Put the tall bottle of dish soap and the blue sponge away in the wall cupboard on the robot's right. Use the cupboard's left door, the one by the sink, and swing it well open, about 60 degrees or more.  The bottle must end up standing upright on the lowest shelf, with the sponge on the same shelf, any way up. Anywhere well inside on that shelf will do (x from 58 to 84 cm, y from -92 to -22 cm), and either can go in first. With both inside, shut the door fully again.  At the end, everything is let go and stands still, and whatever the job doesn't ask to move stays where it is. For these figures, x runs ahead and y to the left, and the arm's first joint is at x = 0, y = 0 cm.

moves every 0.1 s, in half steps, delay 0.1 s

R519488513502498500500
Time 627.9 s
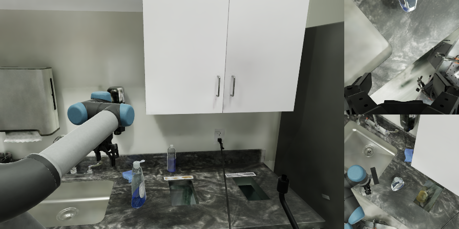C515 R428612467498600500583502444085

R537476523506494503500
R567458541510490503500
R582450549513488506500
R596442553516488504493
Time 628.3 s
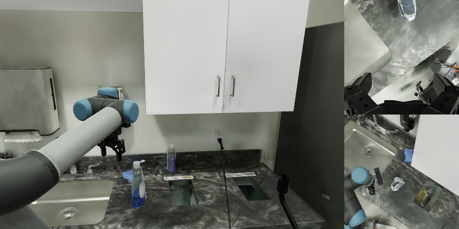C515 R436607472497600504585505447085

R598442551517488506493
R601442548520486505482
R601442548521486507488
R601442544524484505478
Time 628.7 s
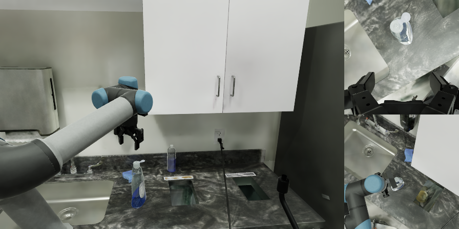C515 R454596482493598516589514456071

R603442542523486507488
R606442538526484505476
R606442534527484506487
R607442532530484504476
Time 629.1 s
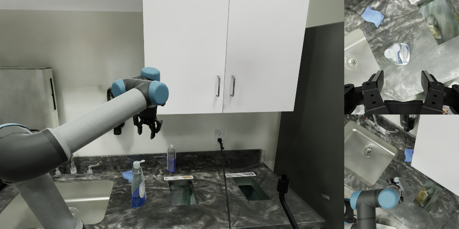C515 R472585489487595530592523467047

R607442528530484504487
R609444527532484502487
R610444525534484501500
R612444521536484499500
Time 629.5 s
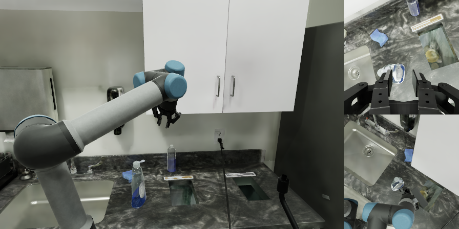C515 R492574495482587546594529482028

R610442519536484499500
R613442517537484497500
R611444517539484495500
R613444513539486493500
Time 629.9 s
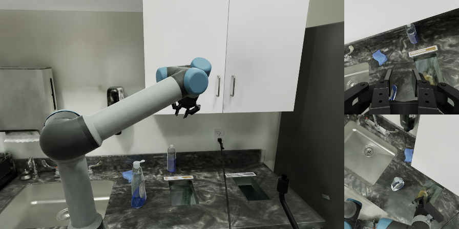C515 R512563498478574563595530499027

R612446511540486491500
R610446511540488489500
R608448510540490489500
R606448508540492487500
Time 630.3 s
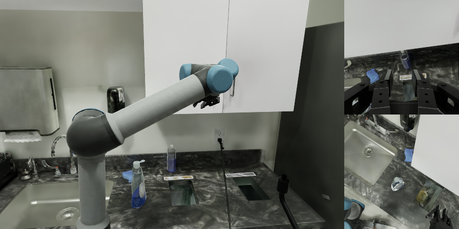C515 R532552500476558578597522514027

R606448506540494487500
R602450506540494485500
R602452506540496485500
R584460505532498488500
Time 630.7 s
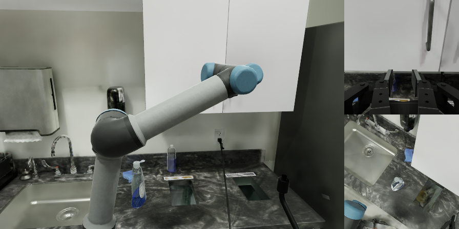C515 R550543502476538589597509522027

R570468503527502492500
R536484501515502496500
R518496500506500499500
R502504498
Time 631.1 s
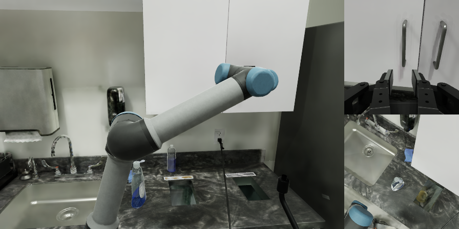C515 R561537502478526594597500522027

R502504500
R502504500
hold
hold
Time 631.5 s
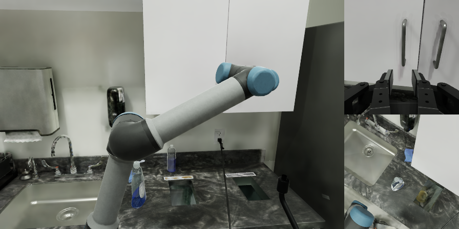C515 R561537503478526594597500523027

hold
R512498516508504503500
R526492530513506506500
R537488543521506509500
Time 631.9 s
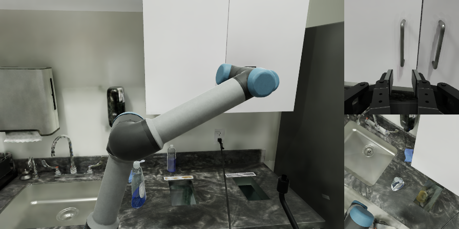C515 R563537504479524595598501522027

R536482547521504509500
R533488543523502509500
R529490538521500509500
R523494527521496509500
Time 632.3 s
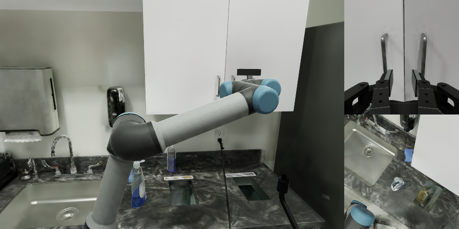C515 R569534511480509598598503519027

R519494525519494509500
R514496518519490509500
R510498513517488508500
R501502506517482508500
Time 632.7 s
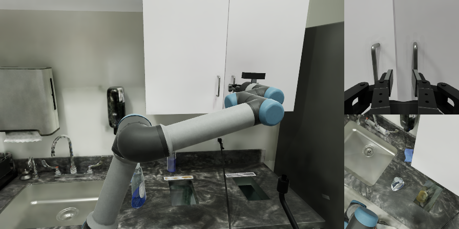C515 R572533515477496597597505523027

R496504501517476506500
R490508499517472506500
R488506496516472504500
R482506496512470504500
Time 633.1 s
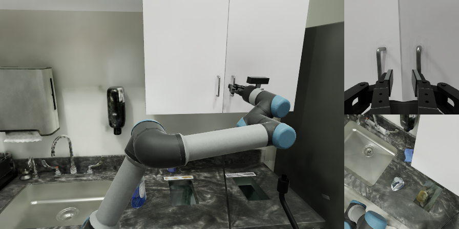C515 R571533515463485592593505538027

R480506495512470502500
R478506499510470501500
R478506501510472501500
R475504509506474501500
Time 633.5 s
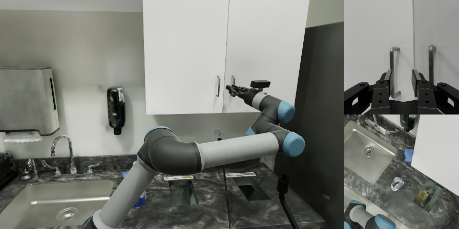C515 R567534515446477581583502556027

R474506511506474501500
R469502520504478501500
R464500526506480501500
R464494531502488500500
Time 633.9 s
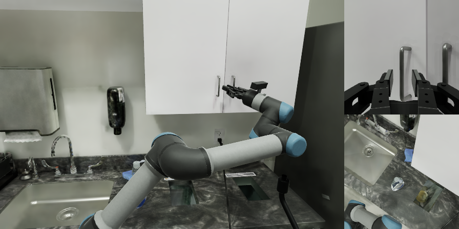C515 R563534517436475573575501566027

R469492532502494500500
R476492529
R476492525
R477492519
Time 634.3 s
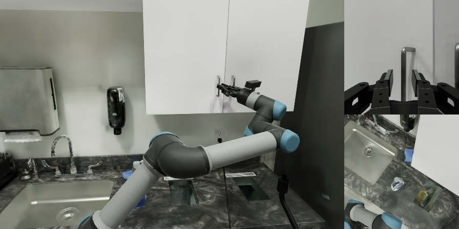C515 R558533522433474570572500569027

R478490517
R487492510
R491494505
R496496499
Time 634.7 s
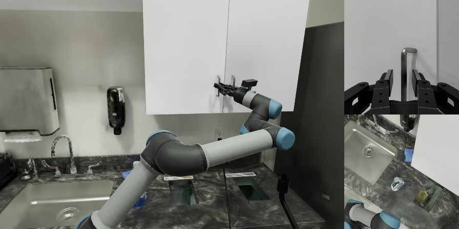C515 R555533525433474570572500569027

R496496499
R496496499
R496496499
R496496499
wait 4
R497500494
R494500487
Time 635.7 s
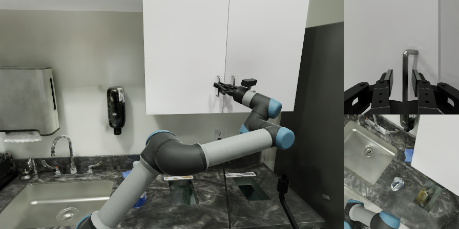C515 R555532525433474570572500569027

R494500481500504500500
R495500479
R497500473500506500500
R498498469500506500500
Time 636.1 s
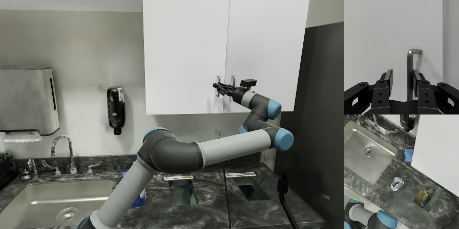C515 R554532522435474571573500568027

R497498461500508500500
R497498459500510500500
R494498451500512498500
R495498447500512498500
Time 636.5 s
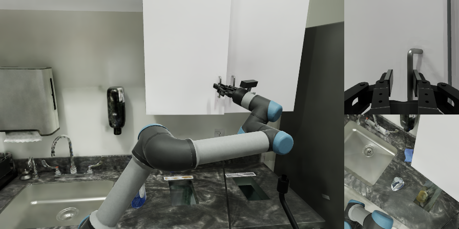C515 R553532515438474574577501564027

R491498434500514498500
R489498428500514500500
R483498415500518500500
R478498410500520500500
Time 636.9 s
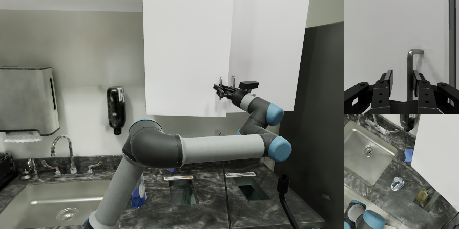C515 R551532502446474580583501556027

R469498403502524498500
R465498402502524498500
R459498402500524498500
R454498403500522500500
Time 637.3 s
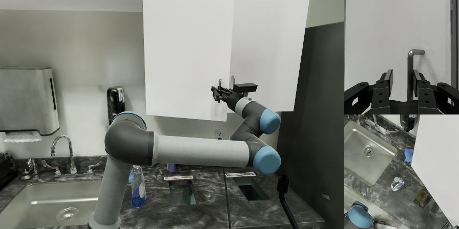C515 R546532487457474586589500545027

R448498408500522500500
R445500410500524500500
R439500415500524500500
R436500417500524500500
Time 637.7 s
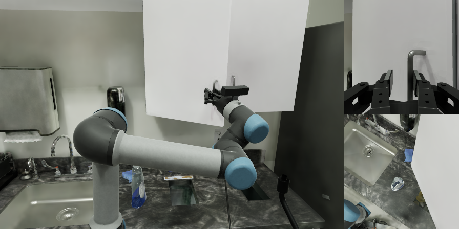C515 R536532470470474592595501531027

R430498422500522500500
R427498424500522498500
R423500429500522500500
R422500433500522500500
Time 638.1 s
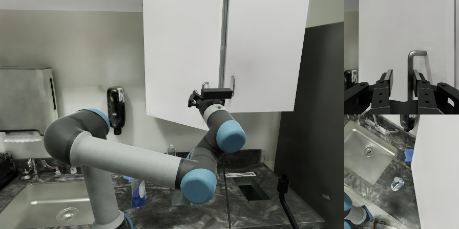C515 R524532456483474595598500517027

R427500444500522500500
R430500450500520500500
R439500462500516500500
R444500466500514500500
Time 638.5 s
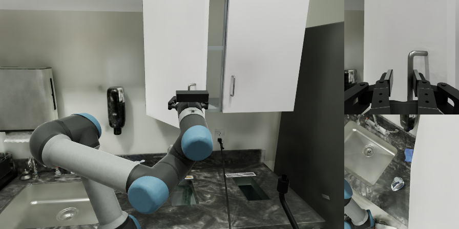C515 R510532447496474597600500504027

R455500474500512500500
R459500476500510500500
R466500481500508500500
R470500484502508500500
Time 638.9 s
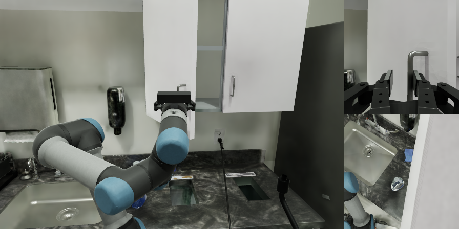C515 R502532442503475597600500497027

R476500487502506500500
R479500489500506500500
R489500492
R497500496
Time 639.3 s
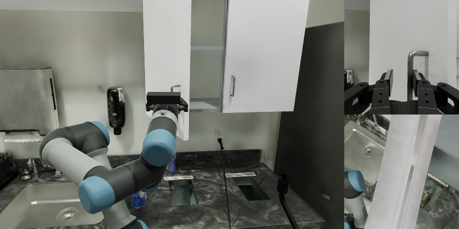C515 R497532440507474596600500493027

hold
hold
R505504480
R509508463
R505516446
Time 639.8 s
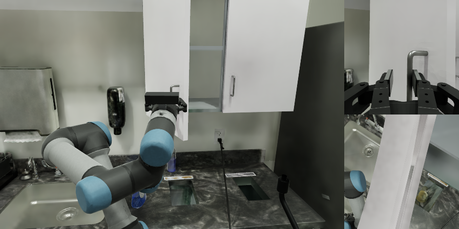C515 R497532438507475596600500492027

R500518441502498498500
R496534437504498497500
R496546437505498495500
R507568446507504495500
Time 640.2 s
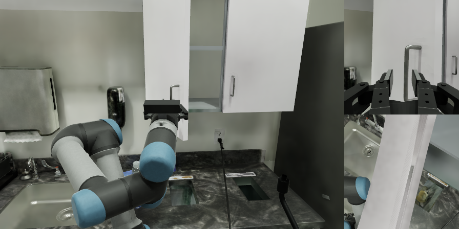C515 R497537428506473596600498493027

R516580458507506495500
R531598480509512495500
R537604495509514495500
R542604518509516495500
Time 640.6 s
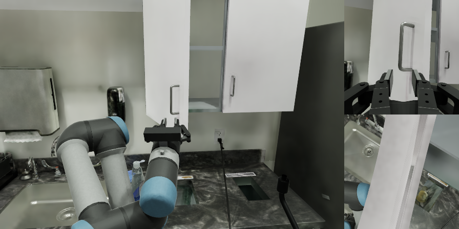C515 R500552422509469595599495489027

R541596528506514497500
R539584538504514499500
R537574541504512499500
R534566549504512499500
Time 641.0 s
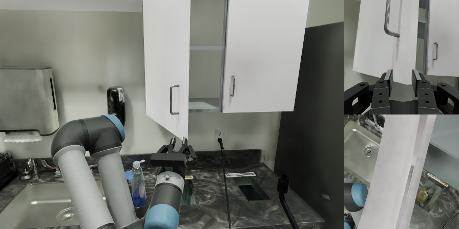C515 R507569427517465592598494479027

R531564553502510498500
R532566565500510500505
R534568575500508500505
R531572583498506502540
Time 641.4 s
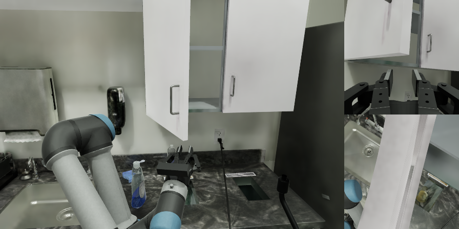C515 R513580437523464590596493473030

R527574584496504501540
R518574579496502501540
R512572576496502501539
R503568567494500503527
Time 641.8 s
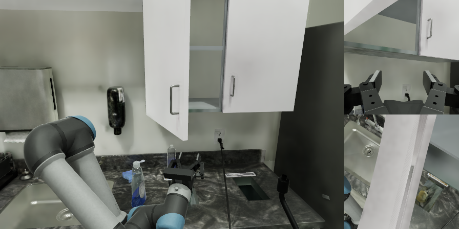C515 R518594452526466590595494471063

R498566562492500503516
R491562555492500503500
R487558553494502501500
R481554548492502503500
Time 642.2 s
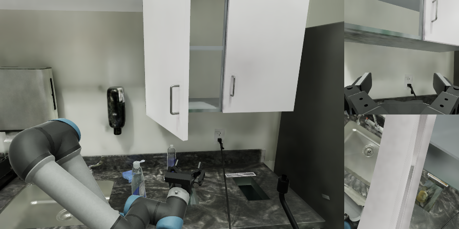C515 R517606463527470592595496470084

R480552546492504503500
R474548541489504505500
R471548538489504505500
R465546536487504504500
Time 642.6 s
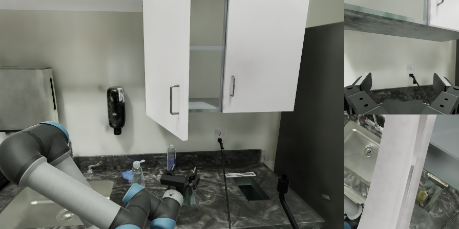C515 R513616471530476592595497468084

R459546535487506504500
R453548532483506506500
R448550529481508508500
R440554528475508509500
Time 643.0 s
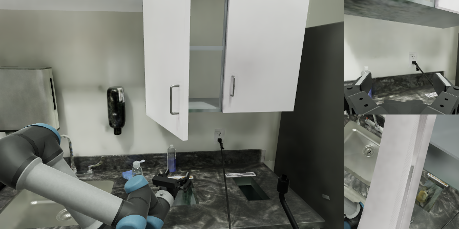C515 R506625477534486593594499465084

R432558529473508508500
R420564524466506510500
R413568521462506511500
R408570512458502511500
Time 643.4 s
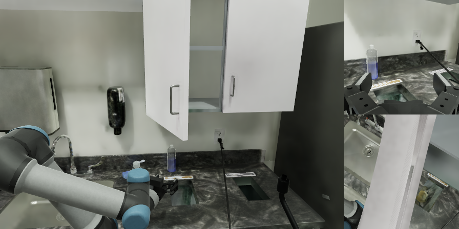C515 R493636481539505592592498461084

R406570508456500510500
R403568499460496511500
R400568497462496511500
R406560497470494510500
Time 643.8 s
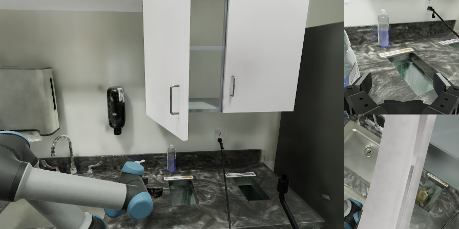C515 R475649482538532587592494462084

R409556498476494511500
R417548505487492510500
R420546510492492511500
R429542517501492508500
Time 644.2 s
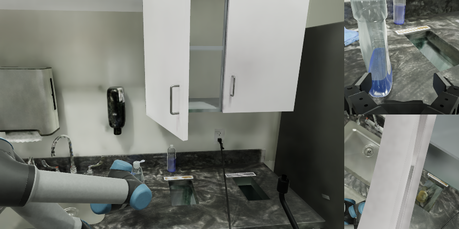C515 R459659482532545583594496466084

R435540516505494509500
R460524511503496504500
R481512504
hold
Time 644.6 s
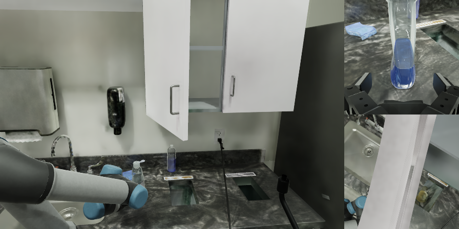C515 R449665485527545585595500469084

hold
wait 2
R504506515508500499500
R510512530515500496500
R515518540523500493500
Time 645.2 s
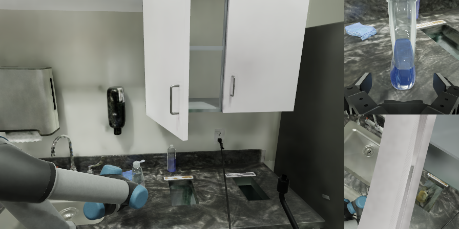C515 R450666486528543586595500469084

R515518542523498491500
R513516538523498493500
R511514536521498495500
R510510532519500494500
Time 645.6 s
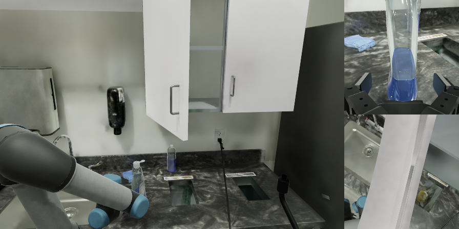C515 R453668493529529591595500470084

R510508532519500494500
R508506527517500494500
R507508525515500496500
R505506523512500498500
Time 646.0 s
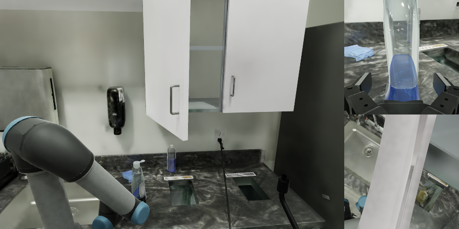C515 R455670499530517594595500470084

R507506523510500497500
R507502523508500497500
R507502525506500497500
R504500517
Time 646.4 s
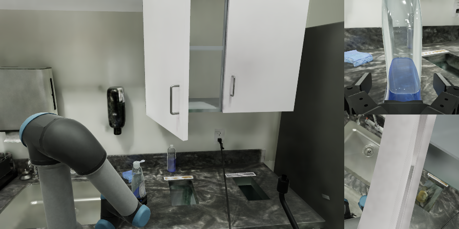C515 R456671503530510595595500470084

R503500508
hold
hold
R502498500502500500460
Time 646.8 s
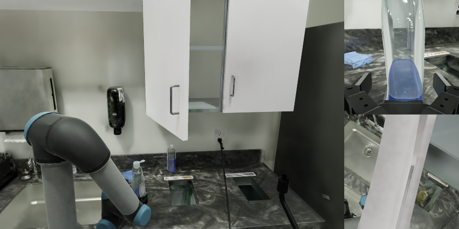C515 R456671505530509595595500470084

R502498500502500500460
R500498500500500500460
R500500500500500500460
R500500500500500500460
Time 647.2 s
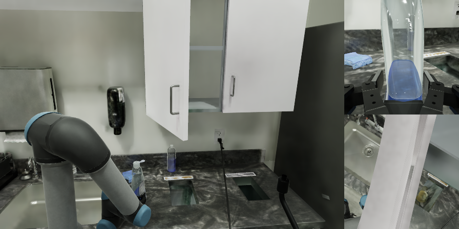C515 R456671505530509595595500470047

R500500500500500500460
R500500500500500500462
R500498500500500500462
R500498500500500500462
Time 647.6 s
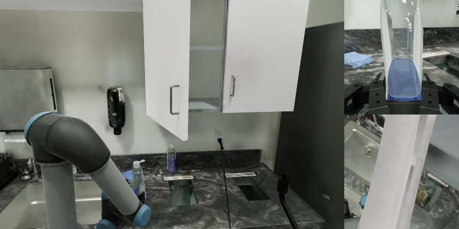C515 R456671505530509595595500470038

hold
hold
hold
hold
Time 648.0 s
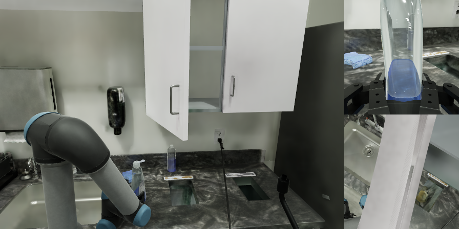C515 R456671505530509595595500470038

R500478502
R500456502
R499438508502494500490
R496438516502490500490
R494446529500480500490
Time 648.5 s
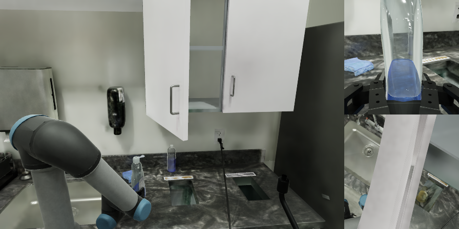C515 R456663505528509596596500472038

R491452537500476498490
R492462545500466500490
R489466551500462500490
R489474553500458500490
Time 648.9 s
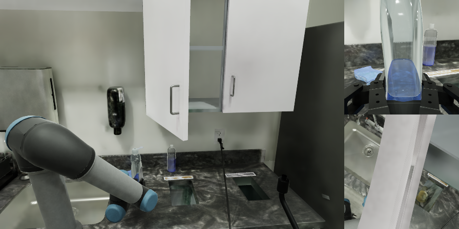C515 R454655512512509599599500488038

R487478551500458500490
R490484547500456500490
R492486547498456500490
R490488545498456500490
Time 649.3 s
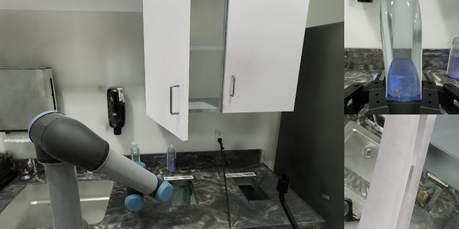C515 R452651522484509598599500516038

R490488545498456500490
R490490543500456500490
R490490541500456500490
R488490541500458500490
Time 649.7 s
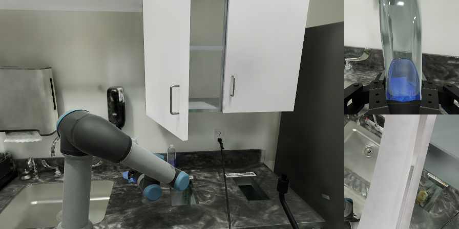C515 R450648530458509590591500542038

R487488541498458500490
R487488539498464500490
R487488535500470502490
R488490529500476502490
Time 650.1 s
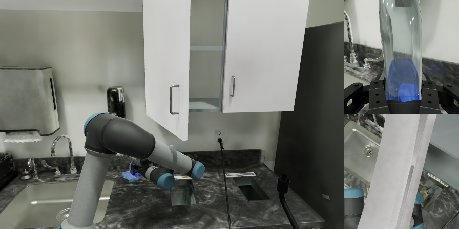C515 R448646537437510577577500563038

R490490527500480502490
R493490523500484500490
R495492522500486500490
R498494518500488500490
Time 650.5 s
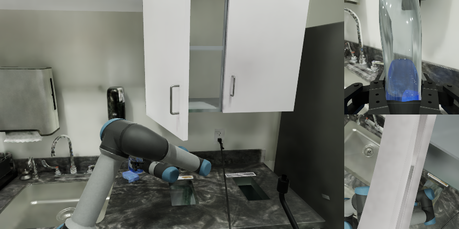C515 R446643542428510569569500572038

R502494518500490500490
R506494515500492500490
R510494515500492500490
R515498510498492502490
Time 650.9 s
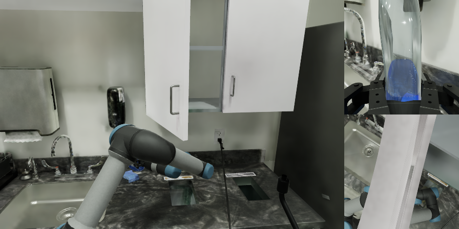C515 R447642545424510564565499576038

R517498508498492502490
R526500505498492502490
R529498506500492500490
R540498499498490500490
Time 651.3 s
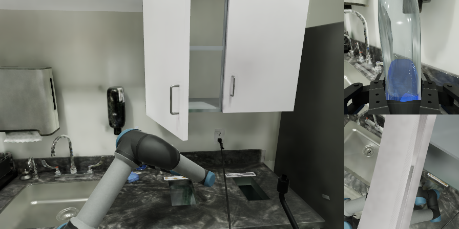C515 R451641546420510560560500580038

R547498496498488500490
R565494484498484502490
R576490476500482502490
R590480462502480502490
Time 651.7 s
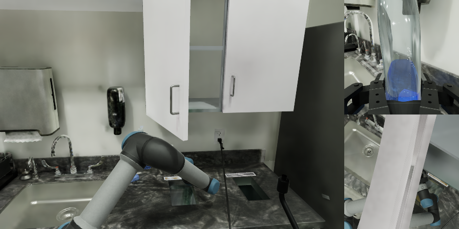C515 R459639545416511553553500585038

R595476454502480502490
R598468446500480502490
R594466444498482502490
R591460441498484502490
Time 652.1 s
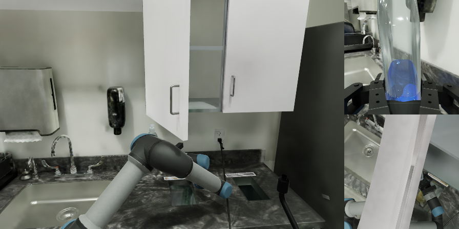C515 R475634536410510542542500591038

R589456441498486502490
R586450443498486500490
R584446445496486497490
R575444452496488497490
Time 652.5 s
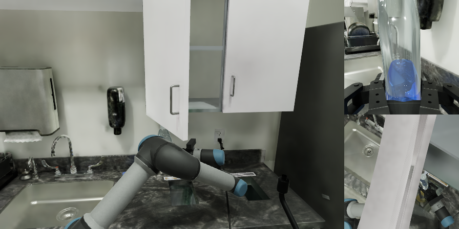C515 R491625526406511533533500594038

R568442457496492499490
R559440467498494502490
R556438473
R549430480498496500490
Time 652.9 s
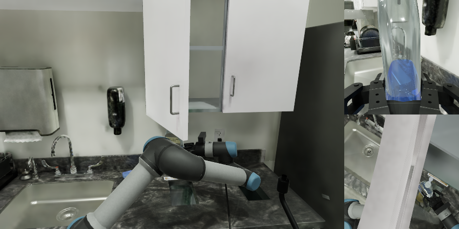C515 R502614519405512527528502596038

R547428482
R542418485
R542414487
R539402493
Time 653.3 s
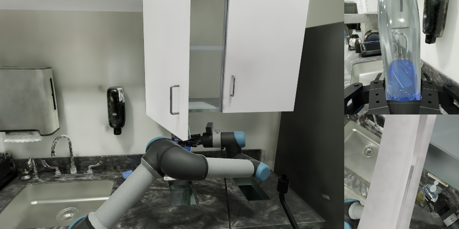C515 R510601516404513526526502596038

R535396495498502502490
R531392496498504502490
R527390496498506502490
R520388499500508502490
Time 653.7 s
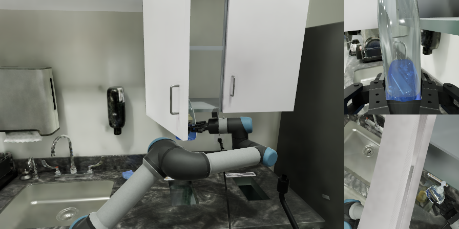C515 R516582515405513527528503596038

R516388500500510502490
R509392505500510502490
R505392507500510502490
R498408512502510502490
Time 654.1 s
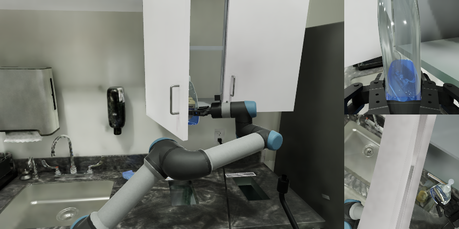C515 R518562515406512532533503594038

R498422516502512502490
R498456512500508502490
R499480506
hold
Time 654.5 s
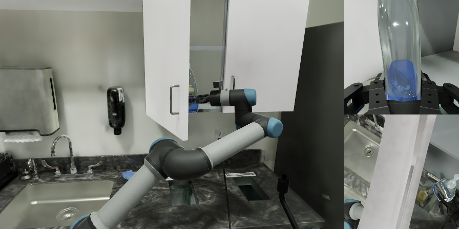C515 R518550517408511538538503592038

hold
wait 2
R496482516502504502490
R492466529502508502490
R481464554502512502490
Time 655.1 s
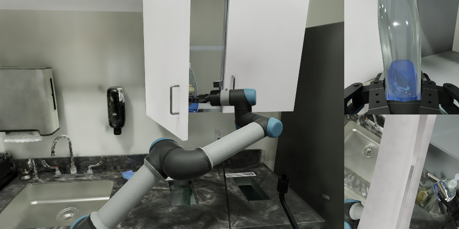C515 R517548519408510539539503592038

R475474567502514502490
R467490580504514501490
R465496580504512501490
R455502577502512498490
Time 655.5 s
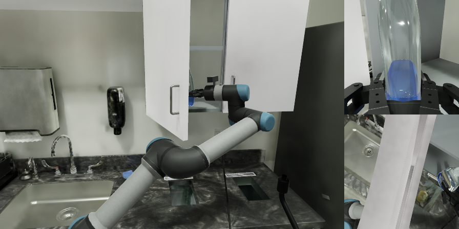C515 R513544531412509547547502588038

R454504573498512500490
R454504558500510498490
R456502545503508496490
R462508529502508498490
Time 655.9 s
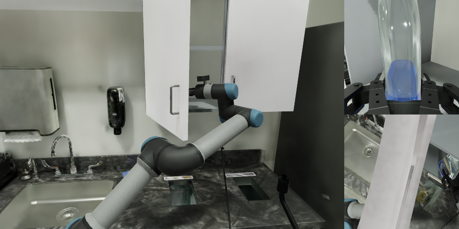C515 R505544543415509552553501585038

R467508520500508500490
R470510514
R470508512502504500490
R480512513
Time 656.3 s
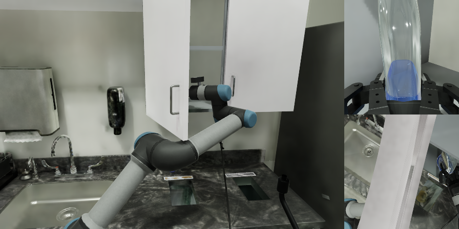C515 R499547547418509556556501583038

R490512513
R497512510
R499512508
R501512508
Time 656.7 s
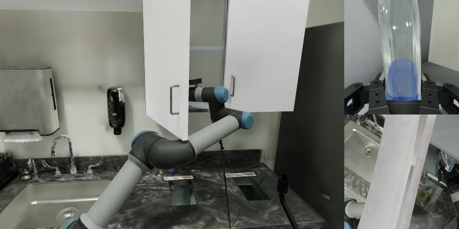C515 R497549549418509557557500582038

R503512508
R501508504
R502506502
hold
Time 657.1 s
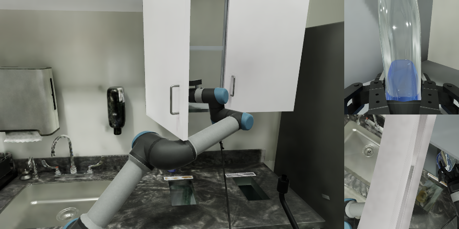C515 R497550550418509557557500582038

hold
hold
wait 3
R500502502500498500540
R500502502500498500540
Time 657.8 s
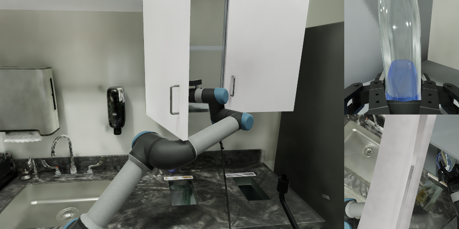C515 R497550550418509557557500582038

R500502502500500500540
R502502500500500500539
R500500500500500500527
R500498498500500500516
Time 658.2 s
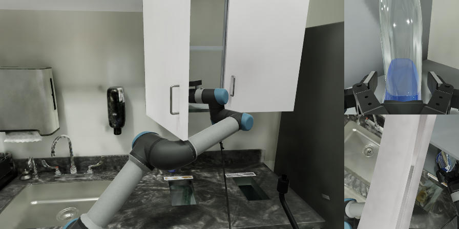C515 R498551550418509556557500582075

hold
hold
R498496498
hold
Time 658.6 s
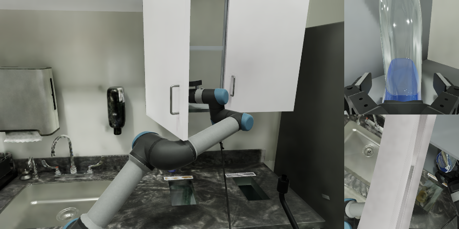C515 R498551550418509557557500582085

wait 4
R515500490
R529500478
R542504471500496498500
R542506471498494498500
R545512468499490496500
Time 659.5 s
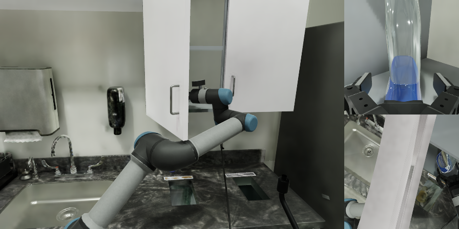C515 R502550546417509556556500583085

R545518462496488497500
R550524444499484496500
R552524430501484496500
R550524414501484494500
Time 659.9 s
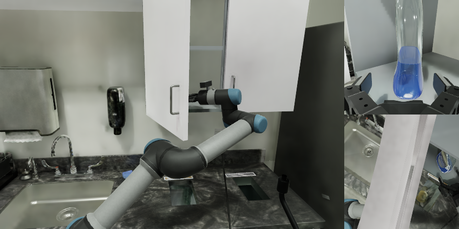C515 R510553538414512549549499587085

R544524409501484494500
R534530410499484492500
R528536413499484492500
R517550434497486494500
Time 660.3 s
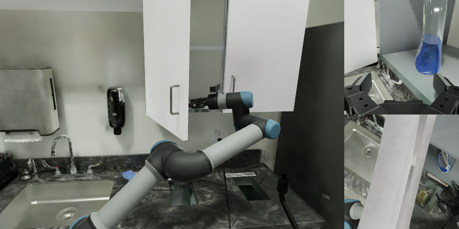C515 R517557521410516540540497592085

R509562449497486494500
R497580479497490496500
R489590492497492496500
R480596513
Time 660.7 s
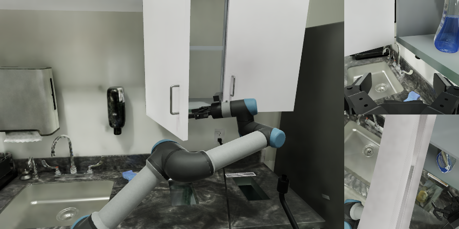C515 R519569513408520533533497594085

R473596521496498499500
R465596534
R458598539
R451596546498504500500
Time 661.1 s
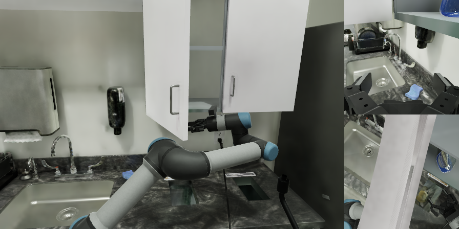C515 R514587517407521531532499595085

R447596549498506500500
R443590553498508500500
R438586554498508500500
R432582557496510499500
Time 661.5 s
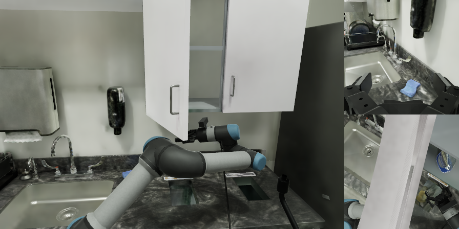C515 R504603526409522535536499593085

R428580557496510497500
R422576556496512497500
R420574556498514498500
R418572556496516499500
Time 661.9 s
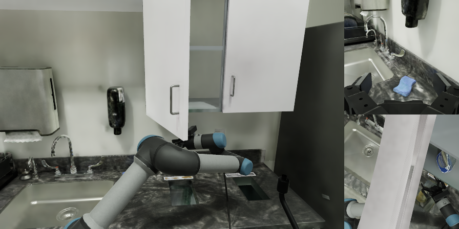C515 R492617536412524541542500591085

R416570553498516498500
R413568549496516497500
R409568546498516498500
R414564539496516497500
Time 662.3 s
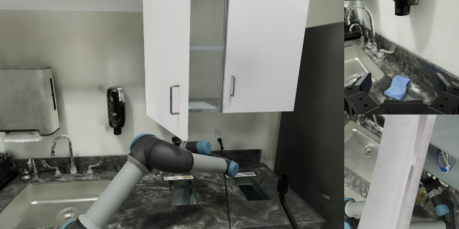C515 R477630545417526549551501586085

R421560534498516498500
R432554525498516498500
R437550522498516498500
R446548513498516498500
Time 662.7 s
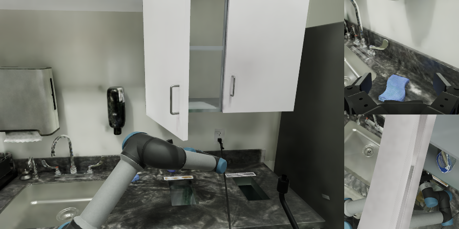C515 R463641551423528558560500580085

R450546510498516500500
R457546502498516500500
R460546499496516499500
R463548493496520497500
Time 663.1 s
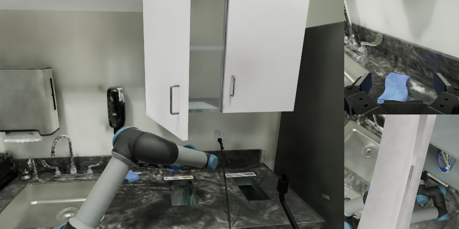C515 R455650553430530565568501573085

R465548489496522497500
R466550483496528497500
R467554477494530497500
R466556471492538497500
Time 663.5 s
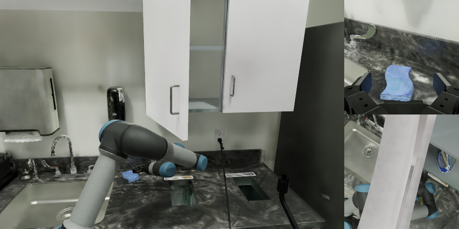C515 R448660550443533576580501560085

R466556467493540495500
R472544468495536495500
R477534473496530497500
R488516486498516500500
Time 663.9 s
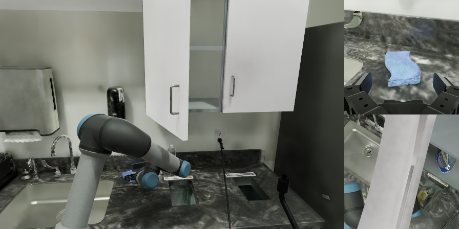C515 R444668545461537584591500542085

R491508495500506500500
hold
hold
hold
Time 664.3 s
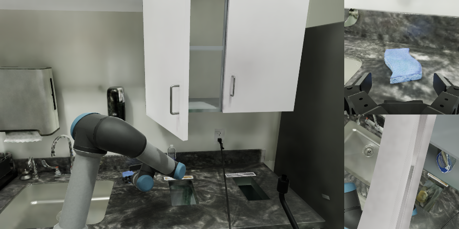C515 R443669544465537586593500538085

hold
R503506506498492500500
R508512515498486500500
R511516526498480500500
R512520528500480500500
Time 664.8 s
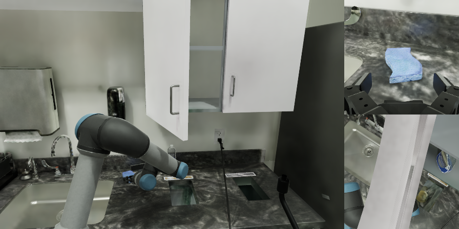C515 R443670545460538584590500543085

R504522531500486500500
R496526530
R483530534
R479532538
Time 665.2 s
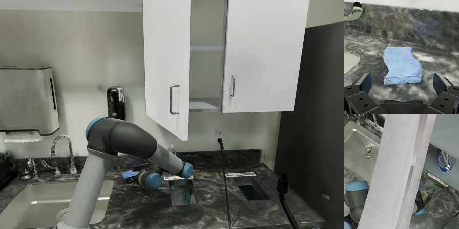C515 R443674550454538580587500550085

R479530538
R481526534
R486522528
R486518526
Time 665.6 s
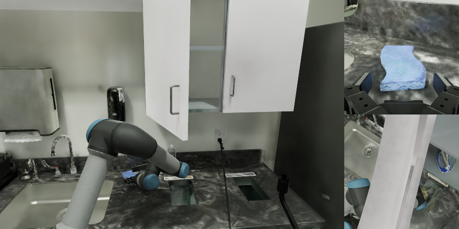C515 R439679557454538580587500550085

R489516521
R489514519
R494510511
R499504508
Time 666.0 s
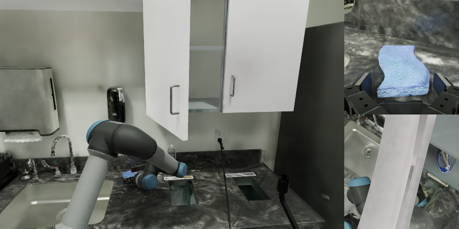C515 R438681560454538580587500550085

R502502502
hold
hold
hold
hold
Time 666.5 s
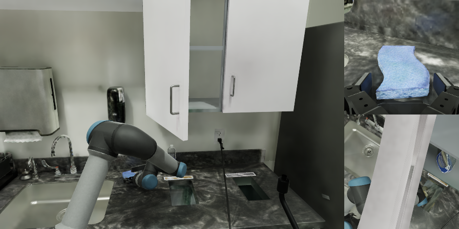C515 R438681561454538580587500550085

hold
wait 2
R500500500500500500460
R500500500500500500460
R500500500500500500460
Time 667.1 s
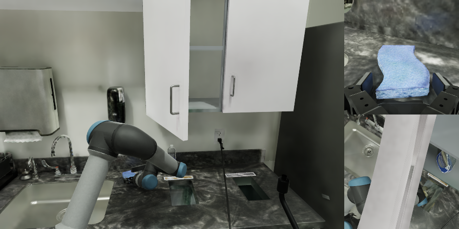C515 R438682561454538580587500550075

R500500500500500500460
R500500500500500500460
R500500500500500500460
R500500500500500500460
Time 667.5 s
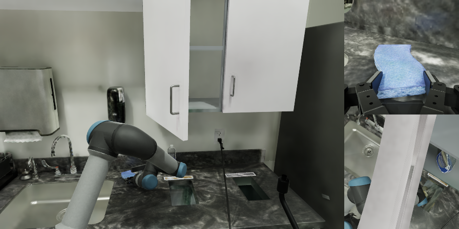C515 R438682561454538580587500550056

R500500500500500500460
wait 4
R499482492
R500464482
R505446476504496503490
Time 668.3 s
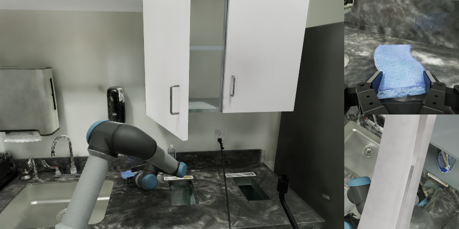C515 R438680560454538580587500550056

R511440479505490505490
R524428485509480507490
R536418489509474507490
R550414490511470506490
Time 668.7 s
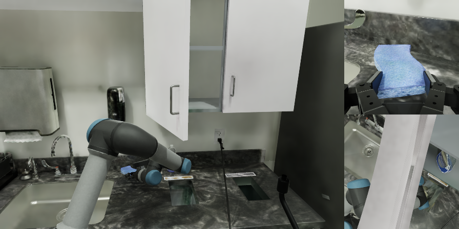C515 R440670557447534578583502556056

R551418493511470506490
R553428493509476505490
R549436494507480505490
R549444492504486503490
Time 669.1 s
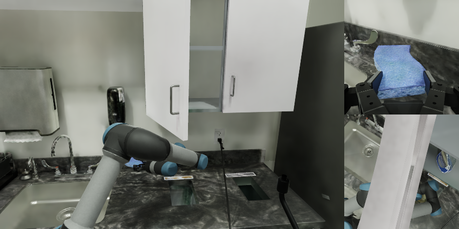C515 R449656555433527569572501570056

R547446494504486503490
R550450490502488502490
R552450491504490503490
R556450487502490500490
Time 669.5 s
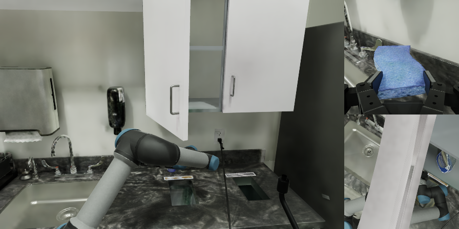C515 R458646554427525563566501575056

R558448486502492500490
R565446482502490500490
R571444479502490502490
R580440474502488502490
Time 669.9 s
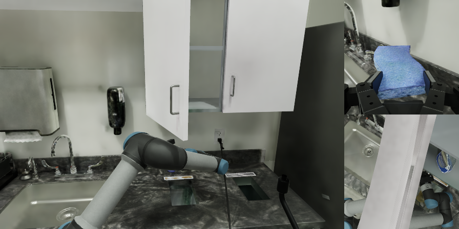C515 R468637551423524559561500579056

R585436469500488500490
R587434465500488500490
R586434461500486500490
R582434459502488502490
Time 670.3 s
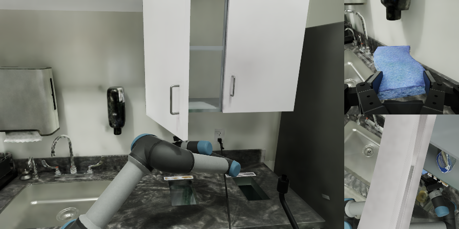C515 R483625546418523553555501584056

R581432454502488500490
R579432452502490500490
R577428450502490500490
R573428449502492500490
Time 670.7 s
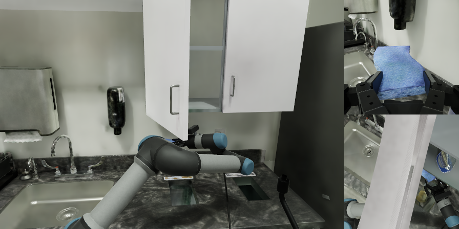C515 R498613537414522547548501588056

R572428447
R570426447500496500490
R568426445
R564420444
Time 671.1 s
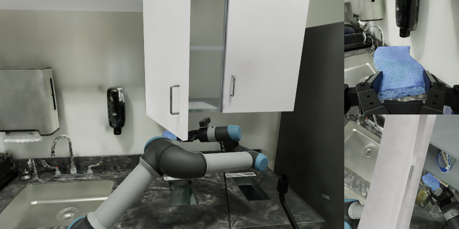C515 R511600528413522544545501589056

R564420444
R559416447502502498490
R557416449502504498490
R550422458502508498490
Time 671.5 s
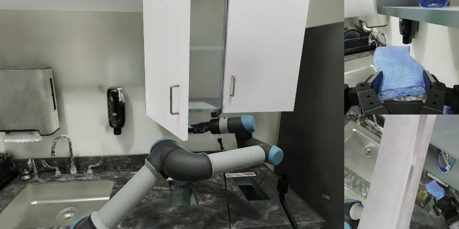C515 R522586518413522544545500589056

R545426464502510498490
R540430475502514500490
R537428479500516500490
R533430494500520500490
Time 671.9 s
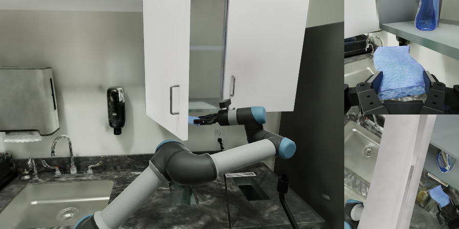C515 R530573512416522550551500586056

R530430504500524500490
R525442522500526502490
R522448529497528504490
R513460536497526504490
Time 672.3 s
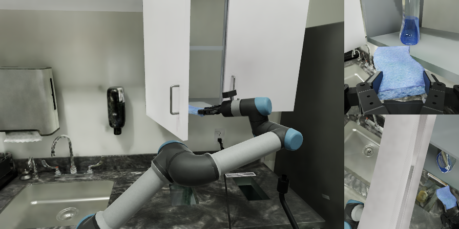C515 R536562514424521562563500578056

R509468538497526504490
R505484523500516502490
R499488510500506500490
R498496500
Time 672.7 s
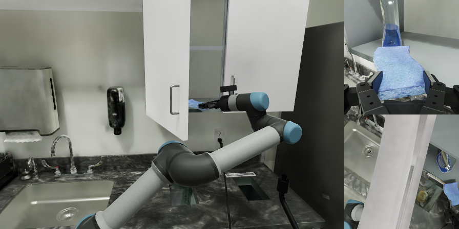C515 R538557519433521571573503569056

R498494500
hold
hold
hold
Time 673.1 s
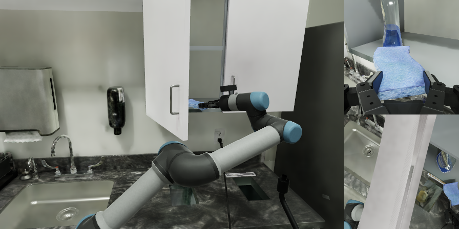C515 R538557519432521571572503569056

hold
R500492514500508502490
R502486529499516504490
R500480542499524508490
R498478546501526510490
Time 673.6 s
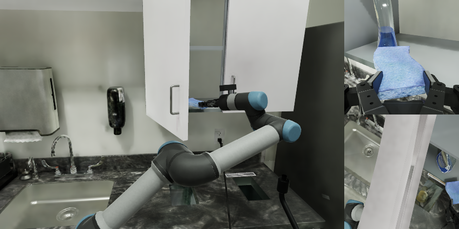C515 R538556523436520575577504564055

R493480550500526514490
R489480549502524516490
R486480547504520519490
R484482544505518521490
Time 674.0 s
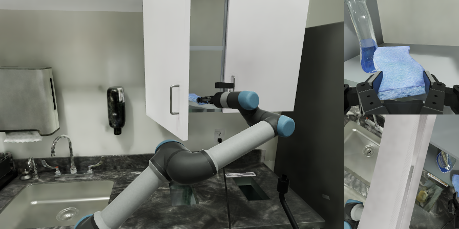C515 R537552531447514584585511551055

R478480543507514521490
R474478545509512521490
R469480554513506520490
R462480559516504516490
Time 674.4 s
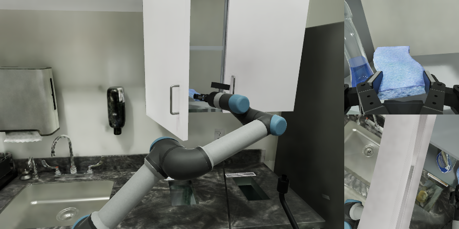C515 R534550540454503589587521544055

R460490559514498504490
R463502552511494493490
R477512537506492485490
R488514527504494484490
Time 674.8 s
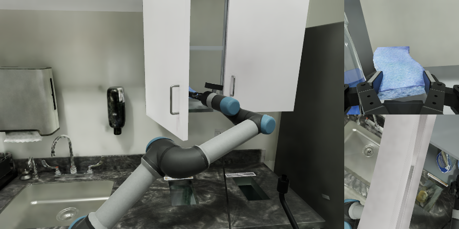C515 R528548549453496588586518547055

R498514516502494484490
R498518512502494484490
R499520504500492486490
R500522500500492486490
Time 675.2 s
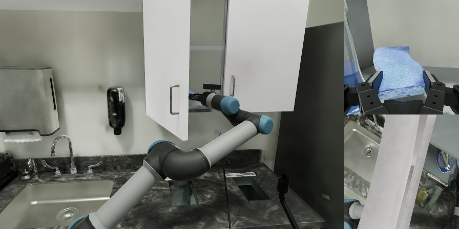C515 R527551552449499586586508551055

R499522494500492488490
R499522490502492488490
R501520490501490492490
R499514490501490492490
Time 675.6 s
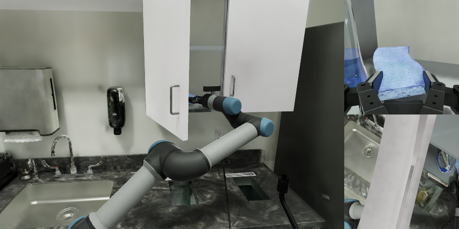C515 R527555551445503584584503555055

R498510498501494494490
R499508504
R501510510
R499510510
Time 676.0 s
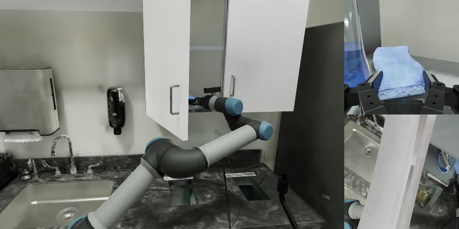C515 R527557551443505582582500557055

R497508510
R499508510
R499506508
R499506504
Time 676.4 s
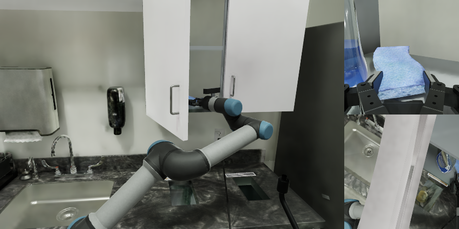C515 R526558553443505582582499557055

R500504502
hold
hold
hold
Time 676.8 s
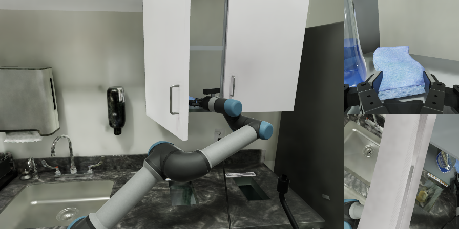C515 R526558553443505582582500557055

hold
R500502500500500502530
R500500500500500502530
R500500500500500502530
R498496500500500498522
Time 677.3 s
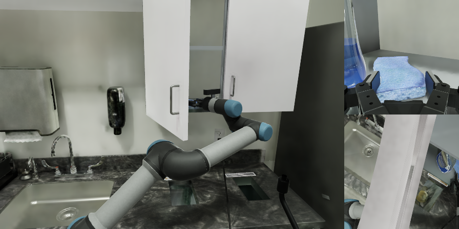C515 R526559553443504582582501557069

R498498500500500500510
hold
hold
hold
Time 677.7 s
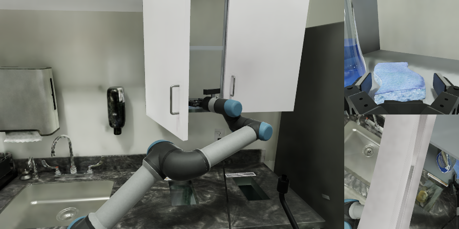C515 R526558553443504582582500557084

hold
hold
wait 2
R505500493
R510498487
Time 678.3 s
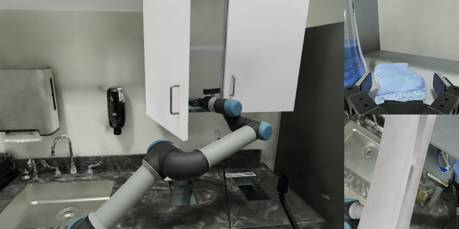C515 R526558553443504582582500557084

R507494479
R499492474498498498500
R486486470497496494500
R478482469495492489500
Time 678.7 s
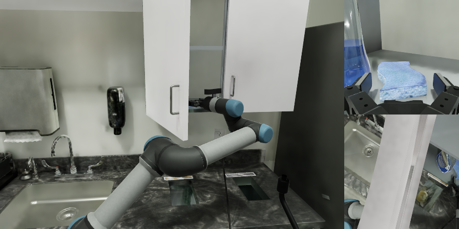C515 R527557550442505581581500558084

R487478458491490491500
R501476448489488492500
R525474431490488497500
R541472423494486499500
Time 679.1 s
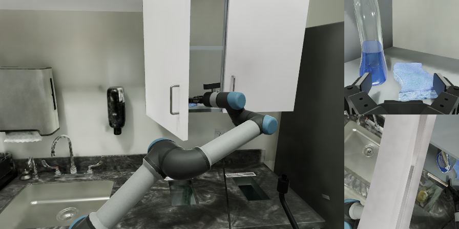C515 R524553542437513577577499564084

R558474417498486502500
R559472417500488500500
R564478416502492502479
R566480414504494503479
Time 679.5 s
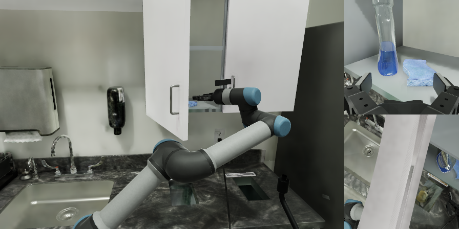C515 R534548527431514571572500570083

R570482411503498504460
R569478406504500503460
R565476404502504502460
R560474401500506500460
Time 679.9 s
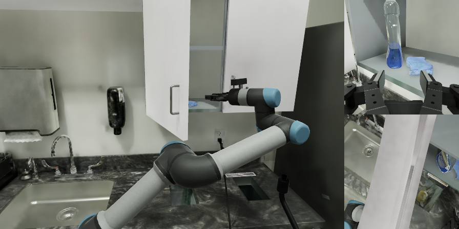C515 R547544509430510570571501571035

R555476402500508500464
R551474404498510498478
R551482406500510498492
R549486406500510498500
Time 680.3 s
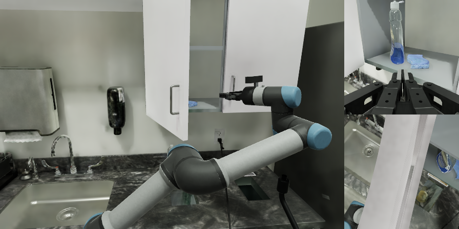C515 R557540492434512574575500566001

R553498402500510502500
R552500400500512502500
R549504393500514502499
R543504391500516502499
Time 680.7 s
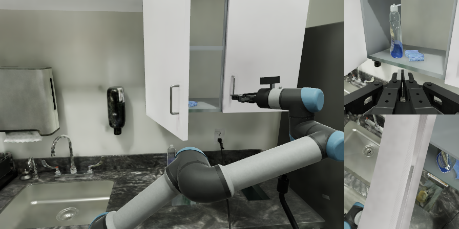C515 R565540477438511578578501562001

R531506387500518500499
R523508388500520500499
R501512399500520498499
R488514412498520498499
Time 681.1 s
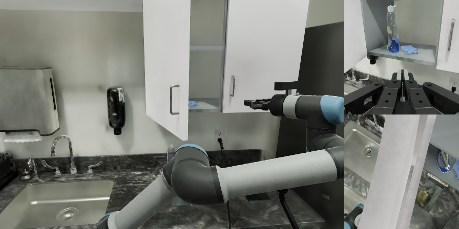C515 R571542457447510584585502553001

R459518430500522498499
R444520438500524500499
R412526452502524500499
R395530458500526498499
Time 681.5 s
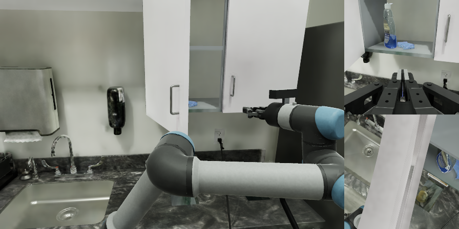C515 R564546444460510591591502541001

R379534468500524498499
R379534472500524500499
R382532476499518506499
R384530478501518510499
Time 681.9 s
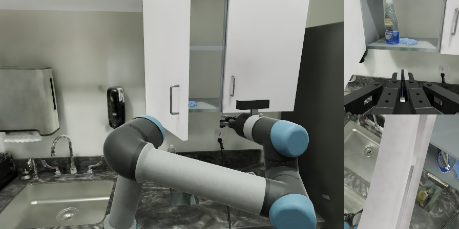C515 R543552438473510596596502527001

R405524483498514514499
R421520489498512514499
R458510494499506510499
R482504498
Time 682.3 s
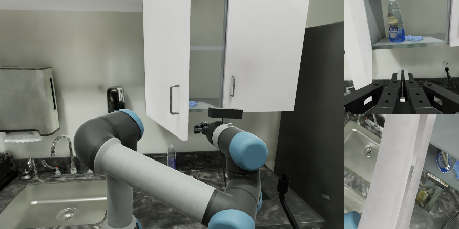C515 R527557436480509598598510519001

hold
hold
hold
R486502484500502500499
R472502470500506500499
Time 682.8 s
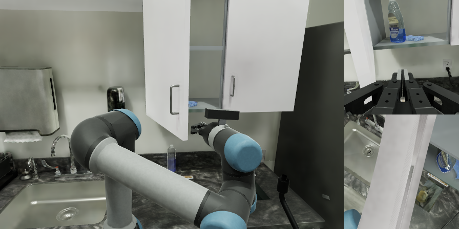C515 R526557435481508598598511518001

R453504457500508500499
R446504454500510500499
R435504461500510500499
R432504469500512500499
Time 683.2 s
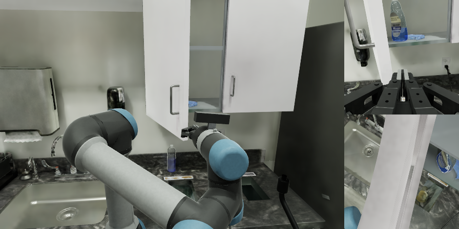C515 R518558428486508599599511513001

R429506488500512500499
R429508503500514500499
R436508528500514500499
R446508545500516500499
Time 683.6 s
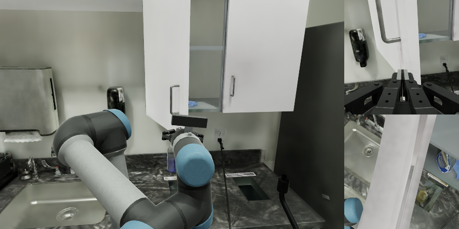C515 R505559426494508599599511505001

R460508555500514500499
R468508556500512498499
R488504541500508498499
R504502531500508500499
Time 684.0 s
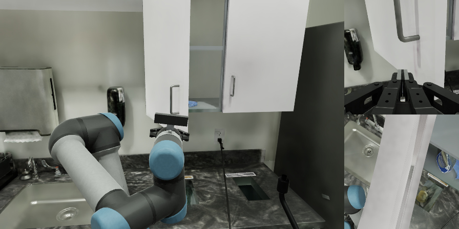C515 R498560435502508600599510497001

R519498521500502500499
R523498521500496500499
R529498522498492500499
R533498523498494502499
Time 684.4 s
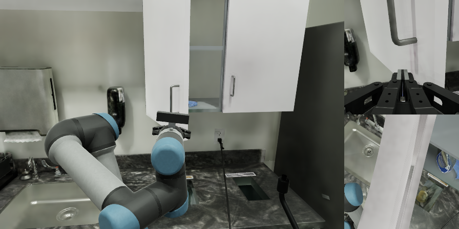C515 R501560440502508600599510497001

R546498534498492500499
R557496544500490500499
R570496562498486500499
R574494568498484502499
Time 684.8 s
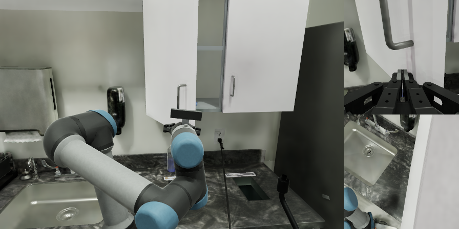C515 R511560448496510599599510503001

R574494579498482500499
R570494582498482500499
R565496587498482500499
R561496591496482499499
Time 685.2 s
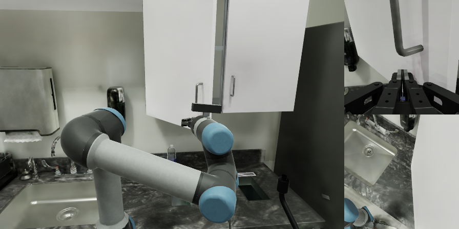C515 R522559460486511598599510513001

R554496594498484500499
R550494597498484500499
R541494600498482500499
R537494602496480499499
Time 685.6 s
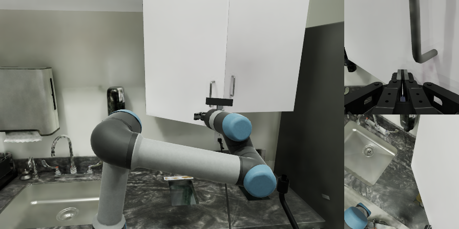C515 R532558477476513596597510523001

R528496605496482499499
R524496606498482500499
R517496601498482500499
R511496596498482500499
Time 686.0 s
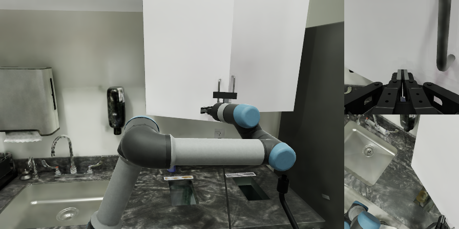C515 R537556496465515592593510534001

R503498585498486500499
R500498577498488500499
R497498564498488500499
R496498558498490500499
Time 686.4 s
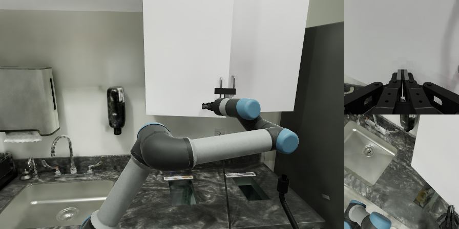C515 R537556511457516589590510542001

R494500548498490500499
R494500544500492502499
R495500536500494502499
R494500531500494500499
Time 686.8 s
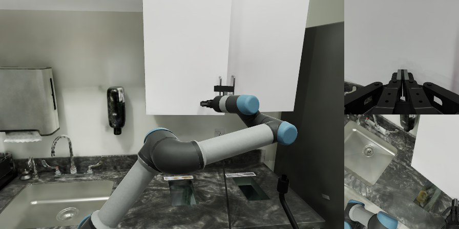C515 R536555519452517586587510547001

R495500524
R495502520
R498502516498498502499
R498502516
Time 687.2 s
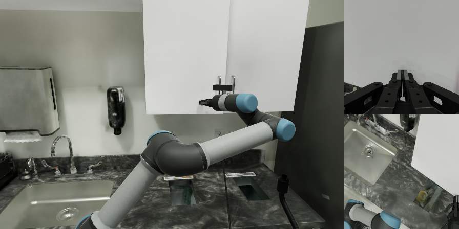C515 R535555523450517585586510549001

R498502514
R498504512500498500499
R499502510
R499502510
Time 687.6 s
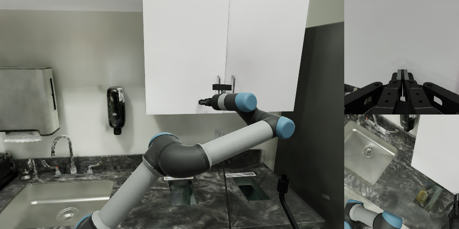C515 R535555525449518584586511550001

R499502508
R499504504
R502504502
R502504502
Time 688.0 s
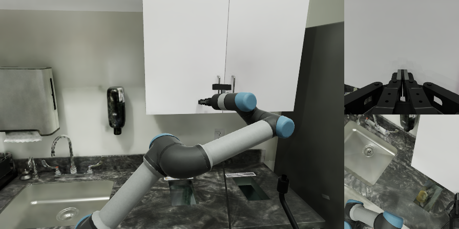C515 R535555526449518584586510550001

R500500500
R500500500
hold
hold
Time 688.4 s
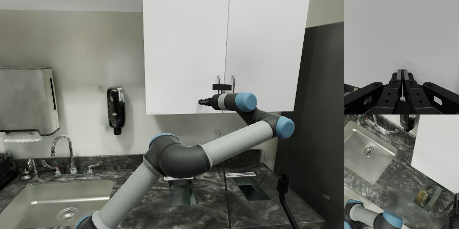C515 R535555526448518584586511550001

hold
hold
R506490483502504500526
R512482467504506501526
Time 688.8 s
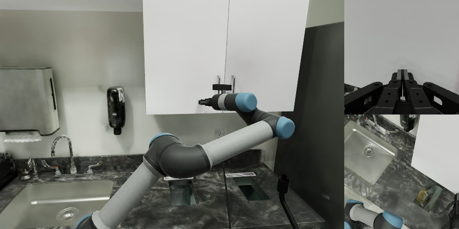C515 R535555525449517584586511550002

R515474446506510499540
R514474439508510497540
R511476431508514497540
R507478430508514497540
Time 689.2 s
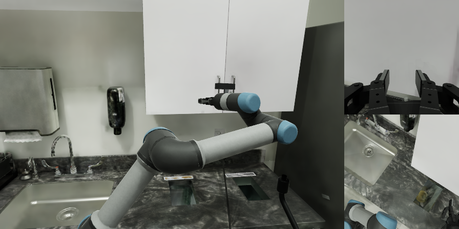C515 R538551516453514587588509546043

R501484436506514499536
R497488443506512499525
R496494467504506499513
R498496486
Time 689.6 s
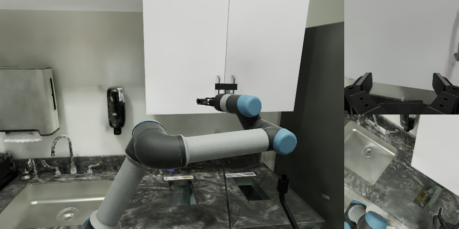C515 R538549506461511591592506539084

hold
hold
hold
hold
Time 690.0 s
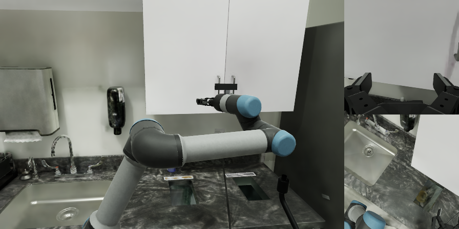C515 R538548505461511591592505539085

hold
hold
hold
hold
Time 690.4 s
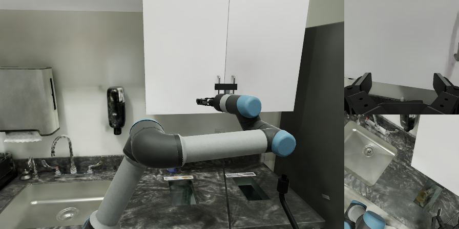C515 R538548505461511591592505539085

hold
hold
hold
hold
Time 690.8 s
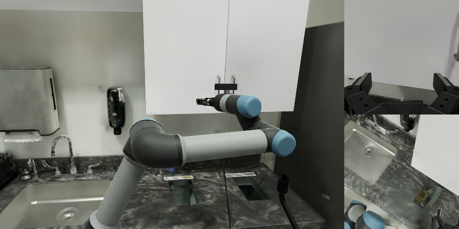C515 R538548505461511591592505539085

hold
hold
hold
hold
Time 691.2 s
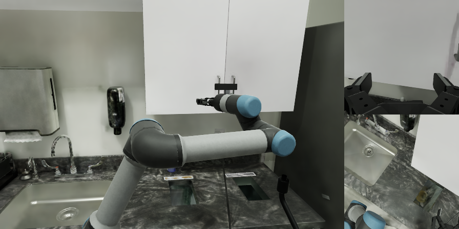C515 R538548505461511591592505539085

done
